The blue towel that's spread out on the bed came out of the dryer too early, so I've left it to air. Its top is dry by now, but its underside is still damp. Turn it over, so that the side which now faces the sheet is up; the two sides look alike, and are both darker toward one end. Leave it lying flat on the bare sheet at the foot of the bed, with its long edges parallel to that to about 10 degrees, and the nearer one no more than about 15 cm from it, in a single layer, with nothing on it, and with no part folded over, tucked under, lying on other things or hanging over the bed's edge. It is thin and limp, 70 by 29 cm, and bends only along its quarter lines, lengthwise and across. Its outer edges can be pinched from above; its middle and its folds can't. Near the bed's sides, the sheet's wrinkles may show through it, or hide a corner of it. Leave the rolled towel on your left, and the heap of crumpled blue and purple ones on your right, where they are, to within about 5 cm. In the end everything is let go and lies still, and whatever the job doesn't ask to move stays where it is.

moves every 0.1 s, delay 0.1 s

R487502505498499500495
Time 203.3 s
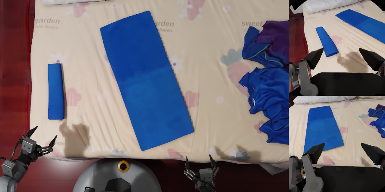C583 R565790222495557582600502505099e537743076 L399789248531558576593498464099e376744100

R475504510496498499500
R460504517495496499490e524503508
R453506519494496499492e532507514
R446509520492495498486
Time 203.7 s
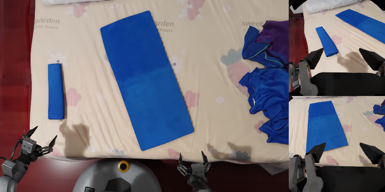C583 R555793226495563578600501506092e545743079 L399789248531558576593498464099e376744100

R443511521492495498490
R440518518489493497484e628468582
R438523516487492497488e609484609
R442527516486492496482e576504621
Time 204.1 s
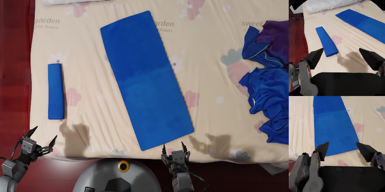C583 R535797234493571570600500510075e578739099 L399789248531558576593498464099e376744100

R447529516487492495487e542517619
R450534517486492495480e522517620
R450538519485492495486e506517620
R454544519484492494489e493514615
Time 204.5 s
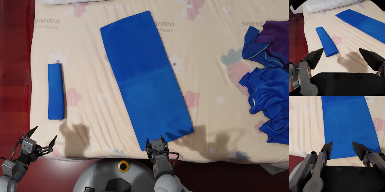C583 R515807239489582556598501517054e594743139 L399789248531558576593498464099e376744100

R457547520485491493495e483510605
R470545518487492494500
R479543513488494495500
R488537509492497496500
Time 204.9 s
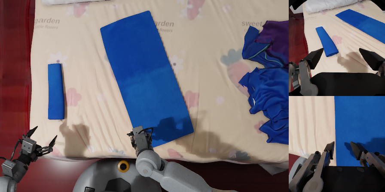C583 R499825244490592537596499528047e589748174 L399789248531558576593498464099e376744100

R492531508496499498500
R498518503e496496513
R501507500e501492510
R502500501
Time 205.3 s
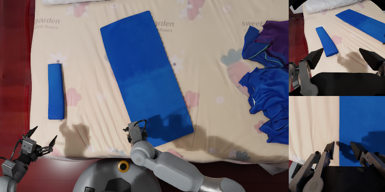C583 R496834246491595531595499530047e584748183 L399789248531558576593498464099e376744100

hold
hold
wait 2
R502503501
R502505501501500499500
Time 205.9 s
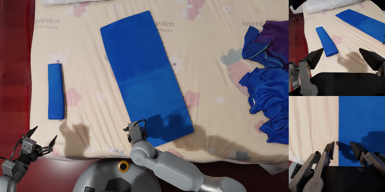C583 R496834246491595531595499530047e584747185 L399789248531558576593498464099e376744100

R503505501e502488511
R500500500
R500500500500500500500
hold
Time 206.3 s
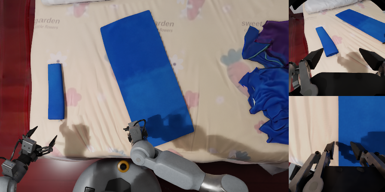C583 R496835247492594533595498530047e585744187 L399789248531558576593498464099e376744100

hold
R500501498500500500460
R500501498500500500460e499506494
R499501497499500500464e499506495
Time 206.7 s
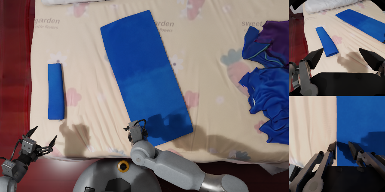C583 R496835247492594533596498530027e585744187 L399789248531558576593498464099e376744100

R500501499500500500483
R500501501500500500491
R500500501500500500492
R501500501500500500492
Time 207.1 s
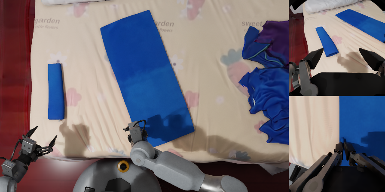C583 R496835247492594533595498530009e585745186 L399789248531558576593498464099e375744101

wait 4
R502498497 L510502508500505502500
R505495495500499500492 L520503516501510503500
R509493490500496500492e514478501 L528504524501515504491
R512492486500495500492e518471500 L531507526500518505491e449504553
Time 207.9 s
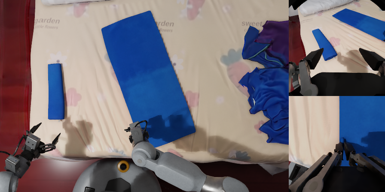C583 R498834245491594533595498531009e587743185 L405790252536559573589501455097e368746108

R519494482500494500492 L536508531501521506486e443500567
R521497478500492500492 L538511533501523506491
R526499476500492500492 L538512534501525507487
R527498474500491500492e522465478 L535513534501525508491
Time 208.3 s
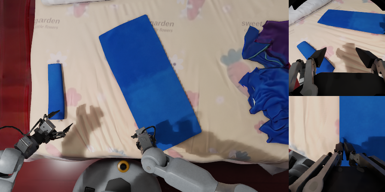C583 R507833238488594532592498539009e595733179 L422793264552561559570508429082e348747135

R531498473500491500492e522461477 L533515532502524508486
R532498474500491500492 L531516531502524508491e490494583
R534499474499491500492 L529517529501525507487e505504577
R534499476499491500492 L525517531501524508491
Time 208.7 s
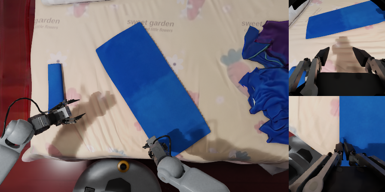C583 R520833229484594530586498551009e603719168 L438799274564566538538516409067e341747169

R535499479500491500492 L525518529501524508487
R534499480500492500492 L525518527501524507491
R532500483499493500492 L522519526501524507488
R530501486500494500492 L520521524501524507492
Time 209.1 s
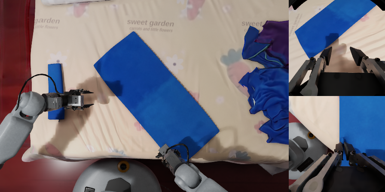C583 R534832220480594528578498562009e607709153 L449806283566573515500520402052e352753196

R527502490500495500492 L518522523501523508495
R523503490500495500492 L516523521501523508500
R516503496500497500492 L514523518500523507500
R511503496500499500492 L511524516500522507500e540483547
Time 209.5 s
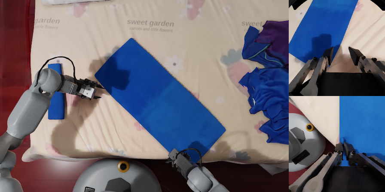C583 R544833216478594526573498568009e608704145 L457815289560580494463521410046e369754217

R504502500 L507523513500519507500e535479540
R501503500 L503521511501517507500
R498502500 L503521509500511505500
R498501500 L504521508500506503500
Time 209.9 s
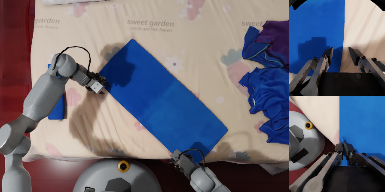C583 R546834216478594526573498569009e608703144 L461824293550584479438518424046e383748232

L499514505500502502500e511491510
L499505502e501491506
R498500500 L497500502
R498500500 L498499501
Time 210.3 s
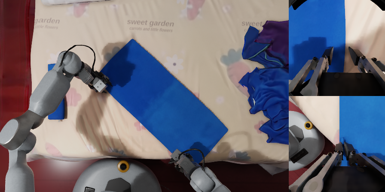C583 R546835216478594526573498569009e608703144 L462828294547585477434516426046e388746236

hold
hold
hold
hold
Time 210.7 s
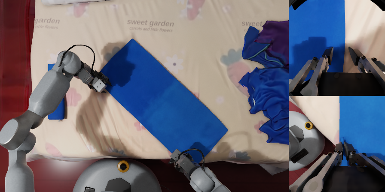C583 R546835216478594526573498569009e608703144 L462828294547585478435516426046e388746236

L499502499
L498504498
L498506496499501500500
L498506496e497491504
L499506497e497489505
L496506501
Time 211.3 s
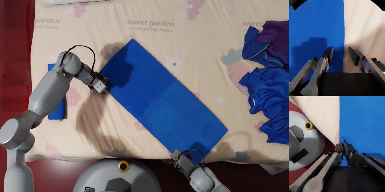C583 R546835216478594526573498569009e608703144 L462830293547585476434516427046e387745236

L497504501
L499505500
L501506499
L501505498e499493504
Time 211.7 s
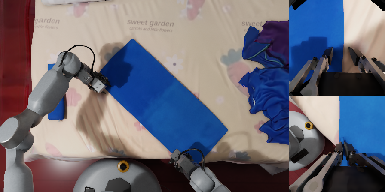C583 R546835216478594526573498569009e608703144 L461831294547585477434516427046e387743237

L500500500
L500500500500500500500
hold
hold
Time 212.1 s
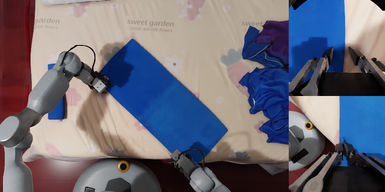C583 R546835216478594526573498569009e608703144 L462830294548585477434517426046e387742238

L500501499500500500460
L500501499500500500460
L500501499500500500465
L500501500500500500485
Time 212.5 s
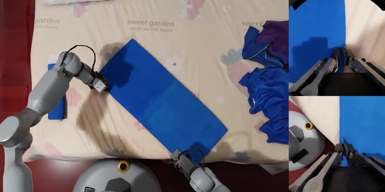C583 R546835216478594526572498569009e608703144 L462831294548585477434517426012e387742238

L500500500500500500491
L500500500500500500491
L500500500500500500491
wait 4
R502489499499498499492 L499487497500499501491
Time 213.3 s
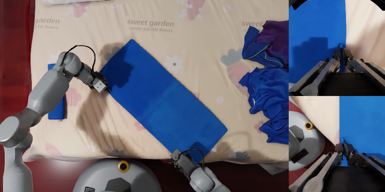C583 R546835216478594526572498569009e608703144 L462831294548585477435517426009e386741238

R504478499498497498492 L498474494499498502491
R510467500499495499492 L497462485499496502491
R514462499500492500492 L496458478498493502491
R520462498501491500492 L495459467497492503491e457478486
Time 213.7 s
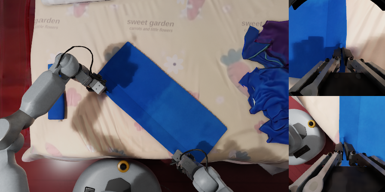C583 R548825215477595523567499574009e607700138 L461821289547586478439513422009e378738235

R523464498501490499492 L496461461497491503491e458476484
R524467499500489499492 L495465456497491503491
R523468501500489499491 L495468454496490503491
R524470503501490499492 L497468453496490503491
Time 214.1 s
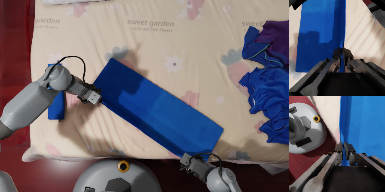C583 R555811213473595518554499584006e605696127 L458807274546587480452505412005e362731228

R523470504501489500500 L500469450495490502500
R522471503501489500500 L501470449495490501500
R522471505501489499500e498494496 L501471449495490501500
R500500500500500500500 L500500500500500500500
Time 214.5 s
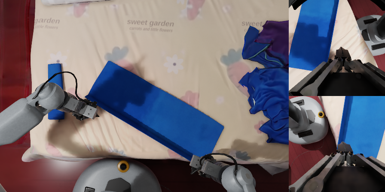C583 R563799214470594513539499592000e604694123 L457795257546587481469496405000e351726219

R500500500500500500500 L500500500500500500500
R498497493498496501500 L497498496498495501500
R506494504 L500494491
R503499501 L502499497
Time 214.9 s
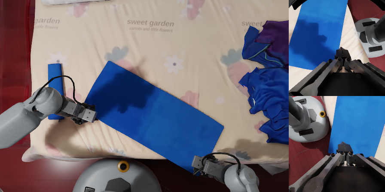C583 R563798214469594512537500593000e604693124 L456793255546587482471495404000e348725216

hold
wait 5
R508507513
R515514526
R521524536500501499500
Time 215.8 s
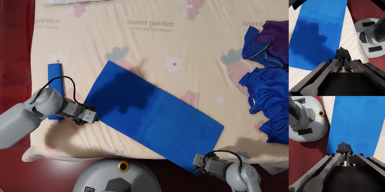C583 R565799218469594513536499593000e605695127 L457793254546587482471495405000e348726216

R523531538
R522538535500502500500
R522542532
R518547523
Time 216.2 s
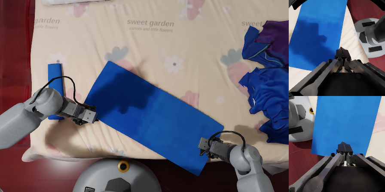C583 R573811233470594514537498593000e608702142 L457793254546587482471495405000e348726216

R515549520500502499500
R511544511
R507537506e497521516
R503521502e498515507
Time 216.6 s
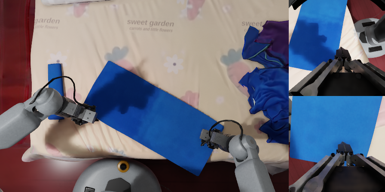C583 R578828241471594515539497592000e607708153 L457793254546587482471495405000e348726216

R500508500
hold
hold
hold
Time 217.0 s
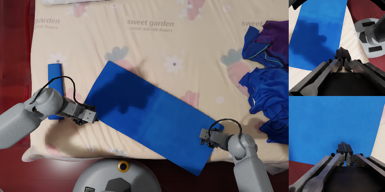C583 R579832241471595515539497592000e607711154 L457793254546587482471495405000e348726216

R498503499
R497504499499500501500
R496505498
R497504498
R498505498
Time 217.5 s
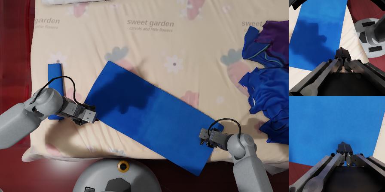C583 R578833241470594514539498592000e607712155 L457793254546587482471495405000e348726216

R499506499
R499506499
R500506499
R499506499
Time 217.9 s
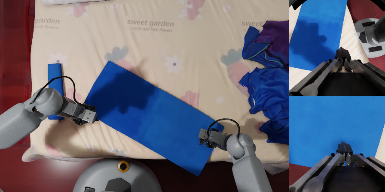C583 R578835241470594514539498592000e607713156 L457793254546587482471495405000e348726216

R499506499
R500500500
R500500500
R500499500
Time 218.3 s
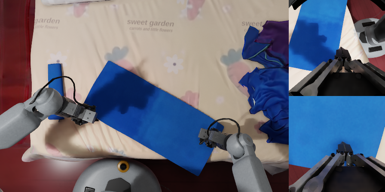C583 R578835241470594514539498592000e607713156 L457793254546587482471495405000e348726216

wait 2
R500500501
R501501502
R504501509500498500500
R507501515
R512500524501497500500
R515500528501496499500
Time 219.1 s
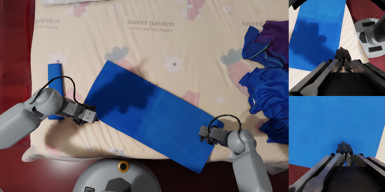C583 R579835245469594513536499593000e606715160 L457793254546587482471495405000e348726216

R518500532500496499500
R517500531500496499500
R514500521
R512501517500499500500
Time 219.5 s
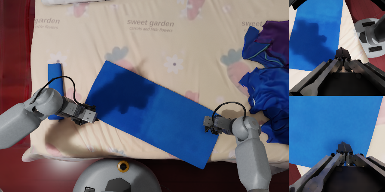C583 R584835256469594511530498595000e603719170 L457793254546587482471495405000e348726216

R510503517500498500500
R510503519501498499500e492512517
R508503510e494509509
R506502507
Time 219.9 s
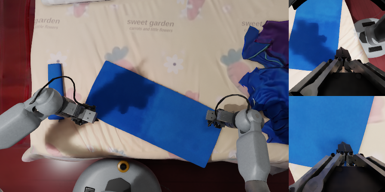C583 R587835263469594511527498596000e601722176 L457793254546587482471495405000e348726216

R506502507499499500500
R506502508
R506501507
R505501505500499499500
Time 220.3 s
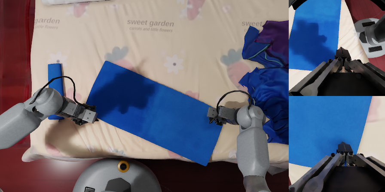C583 R588835266468594510526498597000e599723180 L457793254546587482471495405000e348726216

R504501504
R504501504
R504502504
R504502503
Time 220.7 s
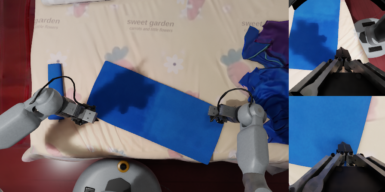C583 R589835268468594510525498597000e598724182 L457793254546587482471495405000e348726216

R502502501
R502501500
R501501499
R501501499
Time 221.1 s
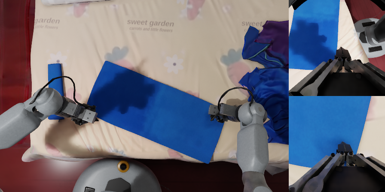C583 R590835269468594510525498597000e597724182 L457793254546587482471495405000e348726216

R500500500
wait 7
R493491489500501500514 L501502501500500500514
R486482478500501500507 L501504503500500500507
R478479467501501501510 L503508504501501500510
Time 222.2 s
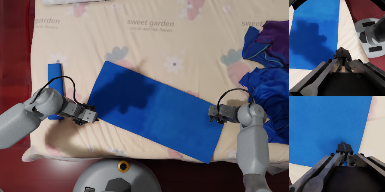C583 R589833266470595510526498596004e599722179 L457793255546587482471496404004e348726216

R471481462501501502505 L503512504501501500505
R468486456500502501514 L504515503501501500514
R467489456500502501511 L503517504501501500510e504499505
R465493454500502501518 L504521503501502500517e505501506
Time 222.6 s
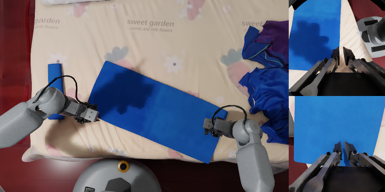C583 R580827251470595512531498595016e605715162 L458798256546587483470498405017e350727217

R467496453500502501514 L503524505501502500513
R466501452500503501522 L503531504501502499522
R467505452500504501516 L502539503501502499516
R470512456499504501510 L502546502501501500510
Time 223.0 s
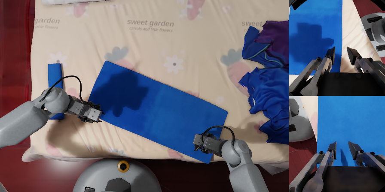C583 R569826233471595515536497593039e608708148 L460808258547587484467500406039e352729219

R475516462499504501500 L502550502501501500500
R483514474499503501500 L500544500
R489511483 L499535500
R495505494 L499518502e505513498
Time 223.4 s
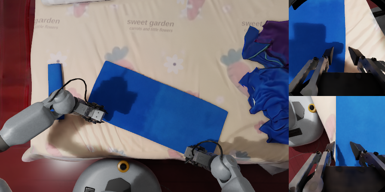C583 R561832220471594515541498591045e608704142 L460825259547587484465502406045e355736219

R498502497 L499508500e503509497
hold
hold
hold
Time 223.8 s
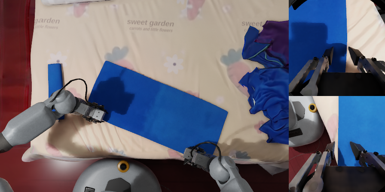C583 R560833219471594515541498591045e608704142 L460828259547587484465502406045e356738219

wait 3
R501499501 L501500497
R502500501 L501500495
R502500501 L501501494501500500500
R502500500 L499501496
R501500500500499500500 L499501495500499500500
R502501500 L499501495
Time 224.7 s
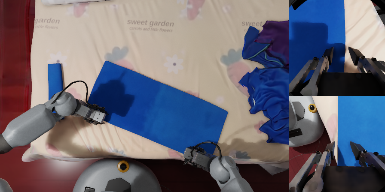C583 R560833219470594515541498591045e608704142 L461829257547587485465502406045e356739218

R503501500500499500500 L499501493500499500500
L500500495
R500503500 L500502497
R500505500 L500505499
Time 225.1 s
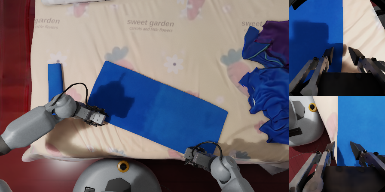C583 R561834219470594515540498592045e608704142 L461829255547587485466502406045e355739217

R500504500 L499505499
R500504499 L499505499
R500506500 L500506500
R500505499 L500505499
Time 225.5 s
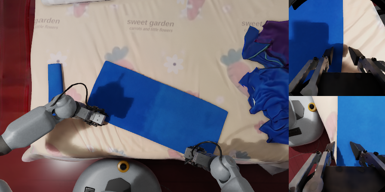C583 R561835219470594515540498592045e608705143 L460830255547587485466502406045e355739217

R500500500 L500500500
R500500500
hold
hold
R500501500500500500460 L500500500500500500460
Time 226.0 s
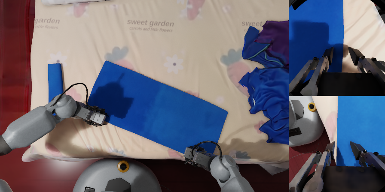C583 R561835219470594515540498592045e608705143 L461831256547587485466502406045e355739217

R500501500500500500460 L500500500500500500460
R499501498500500500466 L500501499500500500466
R502502499500500499483 L500501499500500500485
R501501498499500500491 L500500500500500500491
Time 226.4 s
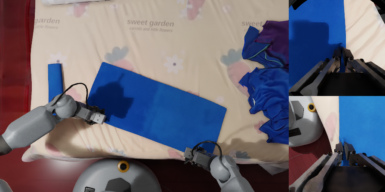C583 R561835220470594516540498592009e608705143 L460831256547587485466502406009e355739217

R501500498499500500491 L500500500500500500491
R501500499500500500491 L500500500500500500491
hold
hold
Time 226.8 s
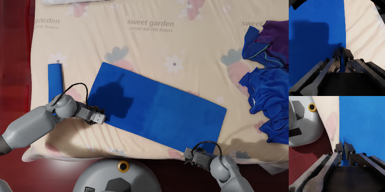C583 R560835219470594515540498592009e608705143 L461831256547587485466502406009e355739217

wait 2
R502487500500499499491 L500487498500499500491
R502475500500497498491 L500473496499497500491
R504460502500496499491 L499457491499496500491
R505451501500495500491 L499450486498495501491
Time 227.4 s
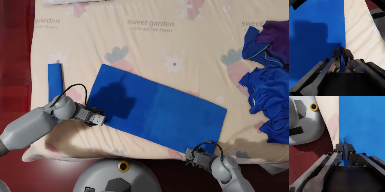C583 R561829218470595513537499593009e607702140 L461824253548587485469500405009e353737216

R509449501501494500491 L501448477497494501491
R510451501502493499491 L501449472497493501491
R510452500501492499491 L501451467496493501491e484489484
R510453501501491500491 L502452467496492501491e486489485
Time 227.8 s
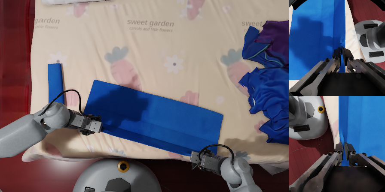C583 R564809217469595510528500596009e606696133 L461804243547587484479493402009e346729212

R511454502502491500491 L503454464495492501491
R510454502502492499491 L504454464496493501491
R507452502501492500491 L500451465496492502491e491401505
R505450502501492500491e498492496 L499447464496492502491e495407494
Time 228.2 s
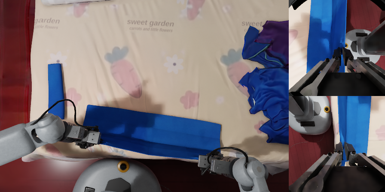C583 R568791216468595506516500599009e605693128 L463787230549585482490486402009e342710211

R505452503502494500491e498491497 L499447469496493501491e498419486
R504455502501495500491 L500449475498494501491e500431481
R502461502501496500491 L500458486500497501491
R501464504 L499465493
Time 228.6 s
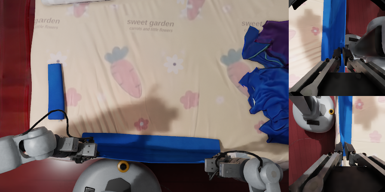C583 R570773215468595503508500600009e605691126 L464767220550585482500480402009e341682207

R500480503 L500481498e502478491
R501493502 L500494500e502489497
hold
hold
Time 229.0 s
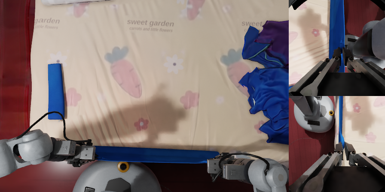C583 R570766216468595504507498600009e604690126 L464761218549585482500480402009e342675204

hold
hold
hold
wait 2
R500501508 L501500509500499500491
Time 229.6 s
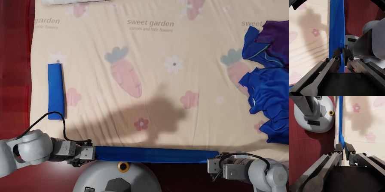C583 R570765216468595504507498600009e605690127 L464761218549585482500480402009e342674204

R501502516 L502500517
R501502527 L502501528
R501502534 L502503536e519479515
R501506543 L501506543e523477519
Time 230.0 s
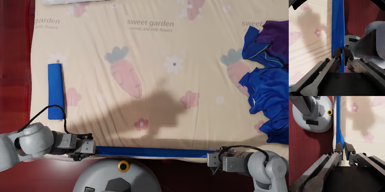C583 R571766223468595504507498600009e606692132 L464761225549585482500480402009e345672208

R500510553e492429562 L500509547
R499517561e485406582 L500516550
R500522572497497499491e479384604 L500522551501498501491
R501532585497496497491e474373623 L500527552503498501491
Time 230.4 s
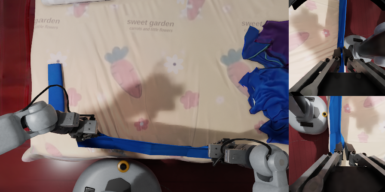C583 R571770232464593509511495599009e607699138 L465766243549585483500480402009e354667217

R503537593498495494491e468364635 L501531550504499500491
R509543597501495492491e461359638 L502534549504500499491
R516546595502497490491e455362634 L502536551505499499491
R524549590504499490491e450374627 L502536551506499499491
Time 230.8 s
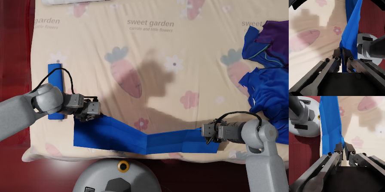C583 R564781251459591507507495600009e607701159 L465779263549586488500486401009e362671227

R534551588505501488491e446394620 L503536550508499499491
R547554589507504487491e443421612 L504537552508499499491
R558553591509506486491e443454600 L504539552508499499491e515535521
R558552585510506487491e450492581 L503542553509499499491e514540519
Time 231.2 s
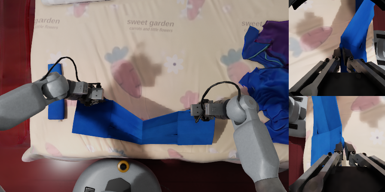C583 R560798274459591509504491600009e598687187 L465795282549587497500497400009e370680237

R538547560507503492491 L502544548508499499491
R512549539504502498491 L501545543508499500491
R505546538504501499491 L500544542508499500491
R504537530505500499491 L500539532507499500491
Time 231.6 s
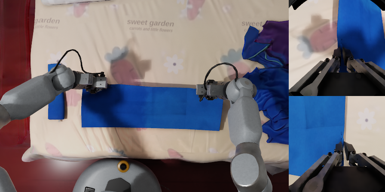C583 R571817299467592520506481598009e583694211 L466813300550586507500509400009e377694244

R506534521504501499491 L499533524506499500491e507532504
R504525512503501500491 L500524514505499500491e501525501
R502518508503501500491 L500518509504499499491
R502511505 L501511505503500499491
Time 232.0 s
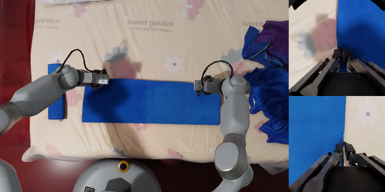C583 R572830306468591525506476597009e576707217 L466825307550586515500517401009e381704246

R501508502 L501509503502500500491
R501504501 L501505501
L500503500
hold
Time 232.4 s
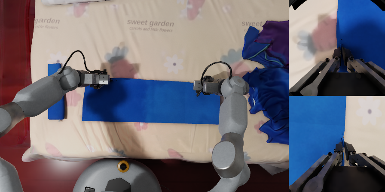C583 R572832307468591525506475597009e575709217 L466827308550585517500519402009e381706246

hold
hold
hold
hold
hold
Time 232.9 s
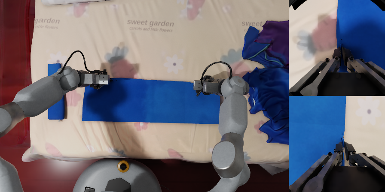C583 R572832307468591526507475597009e575709217 L466828308550585517500519402009e381706246

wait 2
R501490499 L502490498
R501480497 L503481496500500499491
R500465492 L503465491
R499458485 L501457485
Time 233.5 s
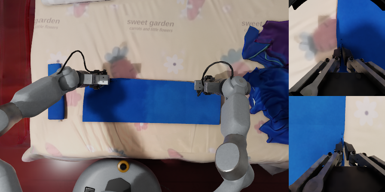C583 R573827306468591526507475597009e578704215 L466823307550585517500519402009e379703245

R498453475e532457466 L501452476499500499491e470476483
R498453468e533461458 L500452469498500500491e467479480
R495454461 L499455461496501500491
R496456457 L500455457494501500491
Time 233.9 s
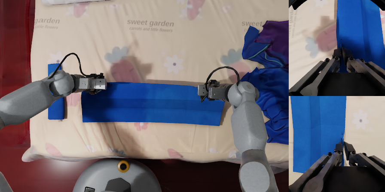C583 R573809297468591526507475596009e589688202 L466805297550585515501517401009e368694239

R496462451498499501492 L499460451492501500491
R496465449 L499463449491501500491
R497468447498499500492e524496438 L499466447488501500491e478494480
R496469445e523506434 L499467446487501501491e481496482
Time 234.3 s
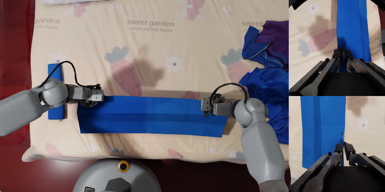C583 R572794277468591524507477597009e599679181 L466789278550586504501504400009e359686231

R495469447498499500492 L498469446486500501491
R495469447 L498470445486501501491
R496471446499499500491e510533434 L498472445487501500491
R495473445498500501491e506547435 L498473445487500500491
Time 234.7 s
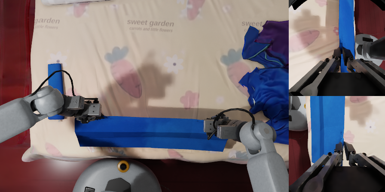C583 R572782255468592521507480598009e606684155 L465777256550586486501483401009e353684224

R495473448 L497474444487500501491
R495472450500499500491 L498473444489501500491e490487484
R495474450 L498476444491501500491e489488481
R495475450 L497479443492501501491
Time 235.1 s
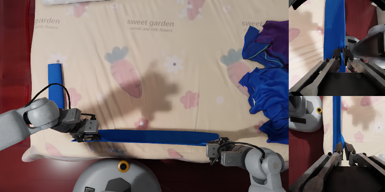C583 R571773232468593517508484598009e606703130 L465767234550582471502466406009e348680217

R497482447 L499483443495502500491
R498485441e478473441 L499486445
R499491445e475474445 L499494450e492485479
R499499457 L498500456e493492483
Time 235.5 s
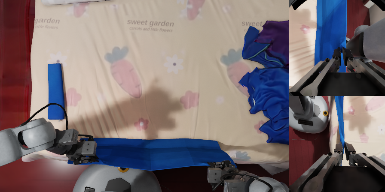C583 R570767211467592519508483598009e599703110 L464761213549580466501460408009e344676209

R497508473 L498508469
R498514483e490481485 L500512480
R498510492e496481494 L500508491
R498503495 L500502495e503493500
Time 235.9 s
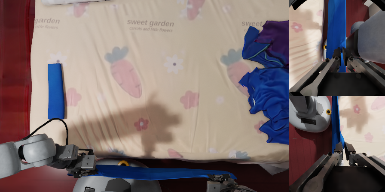C583 R570770202468593519508482598009e592698099 L464764203549580466501460408009e343674206

Le503492499
hold
hold
hold
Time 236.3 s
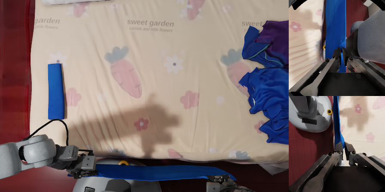C583 R570770201468593519508483598009e592696098 L463765202549580465501460408009e344673206

hold
hold
hold
hold
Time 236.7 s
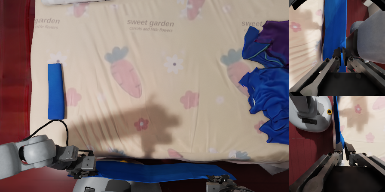C583 R570770201468593519507483598009e592696098 L464765202549580465500460408009e344673206

hold
hold
hold
hold
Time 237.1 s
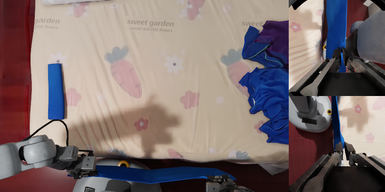C583 R570770201468593519507483598009e592696098 L464765202549580466500460408009e344673206

hold
hold
hold
hold
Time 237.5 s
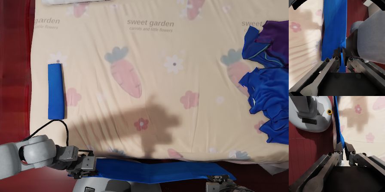C583 R570770201468593519507483598009e592696098 L464765202549580466500460408009e344673206

hold
hold
hold
hold
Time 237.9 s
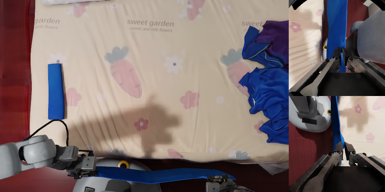C583 R570770201468593519507483598009e592696098 L464765202549580466500460408009e344673206

hold
hold
hold
hold
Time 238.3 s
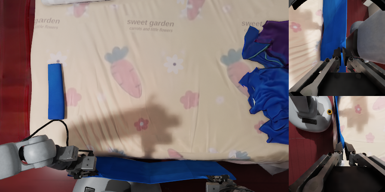C583 R570770201468593519507483598009e592696098 L464765202549580466500460408009e344673206

hold
hold
hold
hold
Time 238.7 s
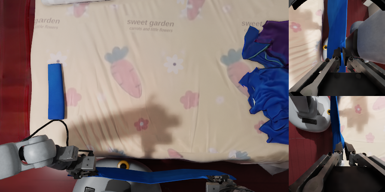C583 R570770201468593519507483598009e592696098 L464765202549580466500460408009e344673206

hold
hold
hold
hold
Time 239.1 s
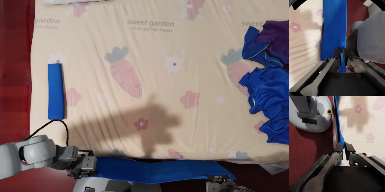C583 R570770201468593519507483598009e592696099 L464765202549580466500460408009e344673206

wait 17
R501499508499500500492 L500499509
R501499517498499500492 L500499517
R502500531e521491536 L501500533
R503501540e523490542 L501501542e521479517
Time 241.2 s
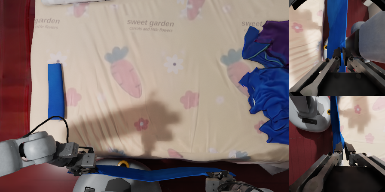C583 R569770206467593517506484599009e596696105 L464764206549580465500460408009e346671208

R504503549 L501503554e527477522
R504503555 L500505560
R504506558 L501508563
R505508558 L501510563
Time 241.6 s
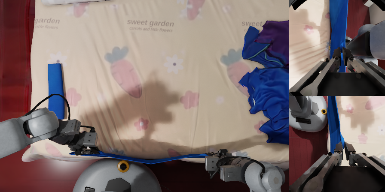C583 R569771226467593516505485599009e604697126 L464765226549580465499460408009e355665217

R505514558 L501514564
R505518558 L501519564502498500491
R505525556 L501525561505498500491
R505529554501502500492e497522550 L501529558506499500491
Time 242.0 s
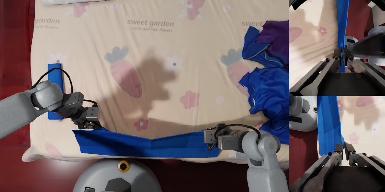C583 R570777249467593517505484599009e608702149 L465772250549580467500462408009e365667228

R505534551e494524546 L501533555507499500491
R503534550501501501492 L500534554509499500491
R504536547502501500492 L500536551511499500491
R505539544 L501538548511499500491e508531515
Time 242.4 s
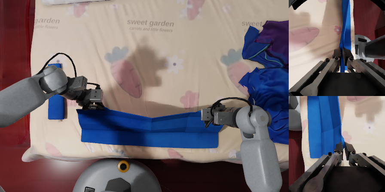C583 R570790271467593519505482598009e605711168 L465785271549584477500473404009e373674237

R505540541501501500492 L501539545511499500491e505534513
R505538541 L502538544512499499491
R505540539501502500492 L501538542512500499491
R505542539502502500492 L501541541512500500491
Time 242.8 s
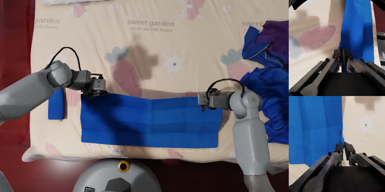C583 R571805288467592521505479598009e598718184 L466800289550586491500490400009e377686242

R506544535 L500542539511499500491
R507542533501501499492 L500541536511499500491e508536507
R507538526502502499492 L498537528511499500491e503534504
R507535518 L500533520509499499491
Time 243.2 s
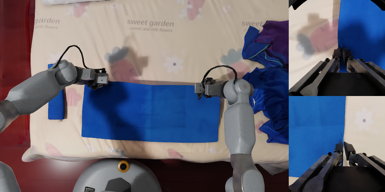C583 R570821303467591524505476597009e588725198 L466817304550587506500507400009e382697246

R507528509 L500525512507499499491
R504521506501501500492 L500519508507500500491
R505513502 L499512503505500500491
R504511498 L499510499
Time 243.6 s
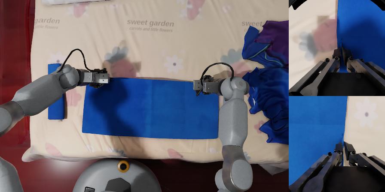C583 R572831307468591526506474596009e581729204 L466825309550585516501518402009e383704247

R502505499 L499506498
R501503500 L498504500
R501501500 L499502501
L499502500
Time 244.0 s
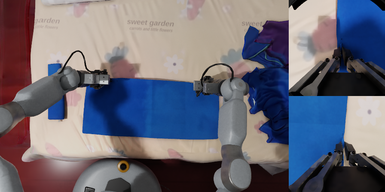C583 R572832307468591526506474596009e580730205 L467827308551585517501519402009e383705247

L499502500
L499502500
hold
hold
hold
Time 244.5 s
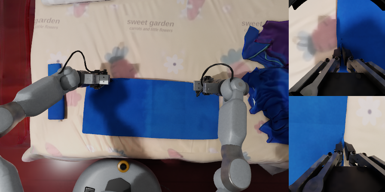C583 R572833307468591526506474596009e580730205 L466827308550585517501519402009e383705247

hold
R500500500500500500528 L499500500501500500527
R500500500500500500528 L500500500501500500527
R500500500500500500523 L500500498500500500522
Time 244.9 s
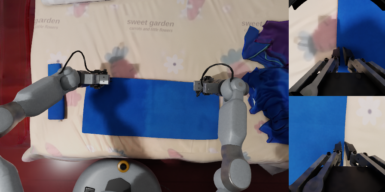C583 R572833307468591526506474596021e580730205 L467827309550585517501520402021e383705247

R500500500500500500507 L499500500500500500506
hold
hold
hold
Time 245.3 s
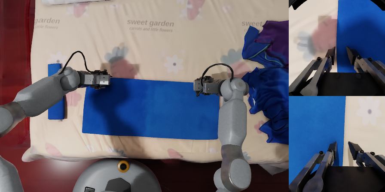C583 R572833307468591526506474596035e581730205 L467828308551585517500520402035e382705247

R500493501500500500515 L499493501500500500515
R500486502500500500515 L500485502500500500515
R500472502500500500520 L501472501500500500520
R499463501501500500513 L502464498500500500512
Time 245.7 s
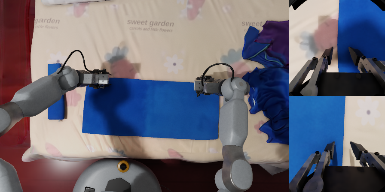C583 R573830306468591525507475597049e582729203 L466824309550585517501520402050e381702246

R498453493501499500508 L503455489500500500507
R496449484 L503451480e471477484
R495453476 L504455470e467482480
R494459471 L505461464
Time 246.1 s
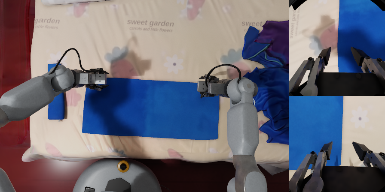C583 R573812302469591526507475597059e591722196 L464807304549585518502520402059e373693241

R494473473 L507474468
R494482481 L506483476
R495492491 L503492487
R498497497 L502496496
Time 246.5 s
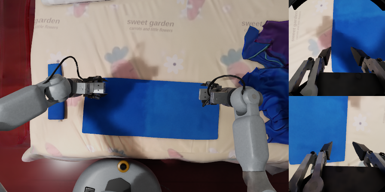C583 R572803292468591526506475597059e598718185 L466798294550585517501519402059e365688236

hold
hold
hold
hold
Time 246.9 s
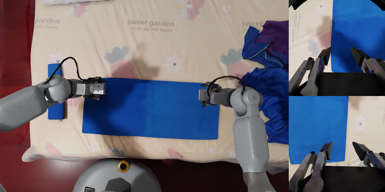C583 R572802292468591526506475597059e599717184 L466797293550585517501519402059e365688235

hold
hold
hold
hold
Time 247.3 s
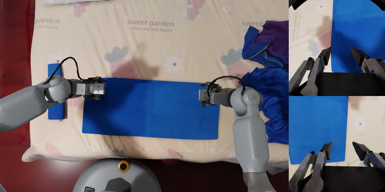C583 R572802292468591526506475597059e599717184 L466797293550585517501519402059e365688235

hold
hold
hold
hold
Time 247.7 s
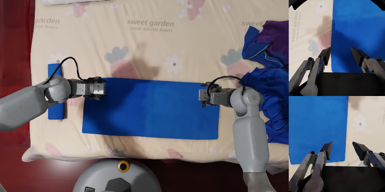C583 R572802292468591526506475597059e599717184 L466797293550585517501519402059e365688235

hold
hold
hold
hold
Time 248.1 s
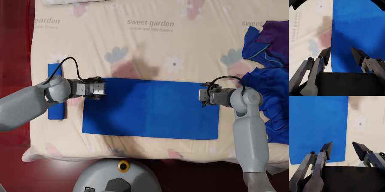C583 R572802292468591526506475597059e599717184 L466797293550585517501519402059e365688235

done
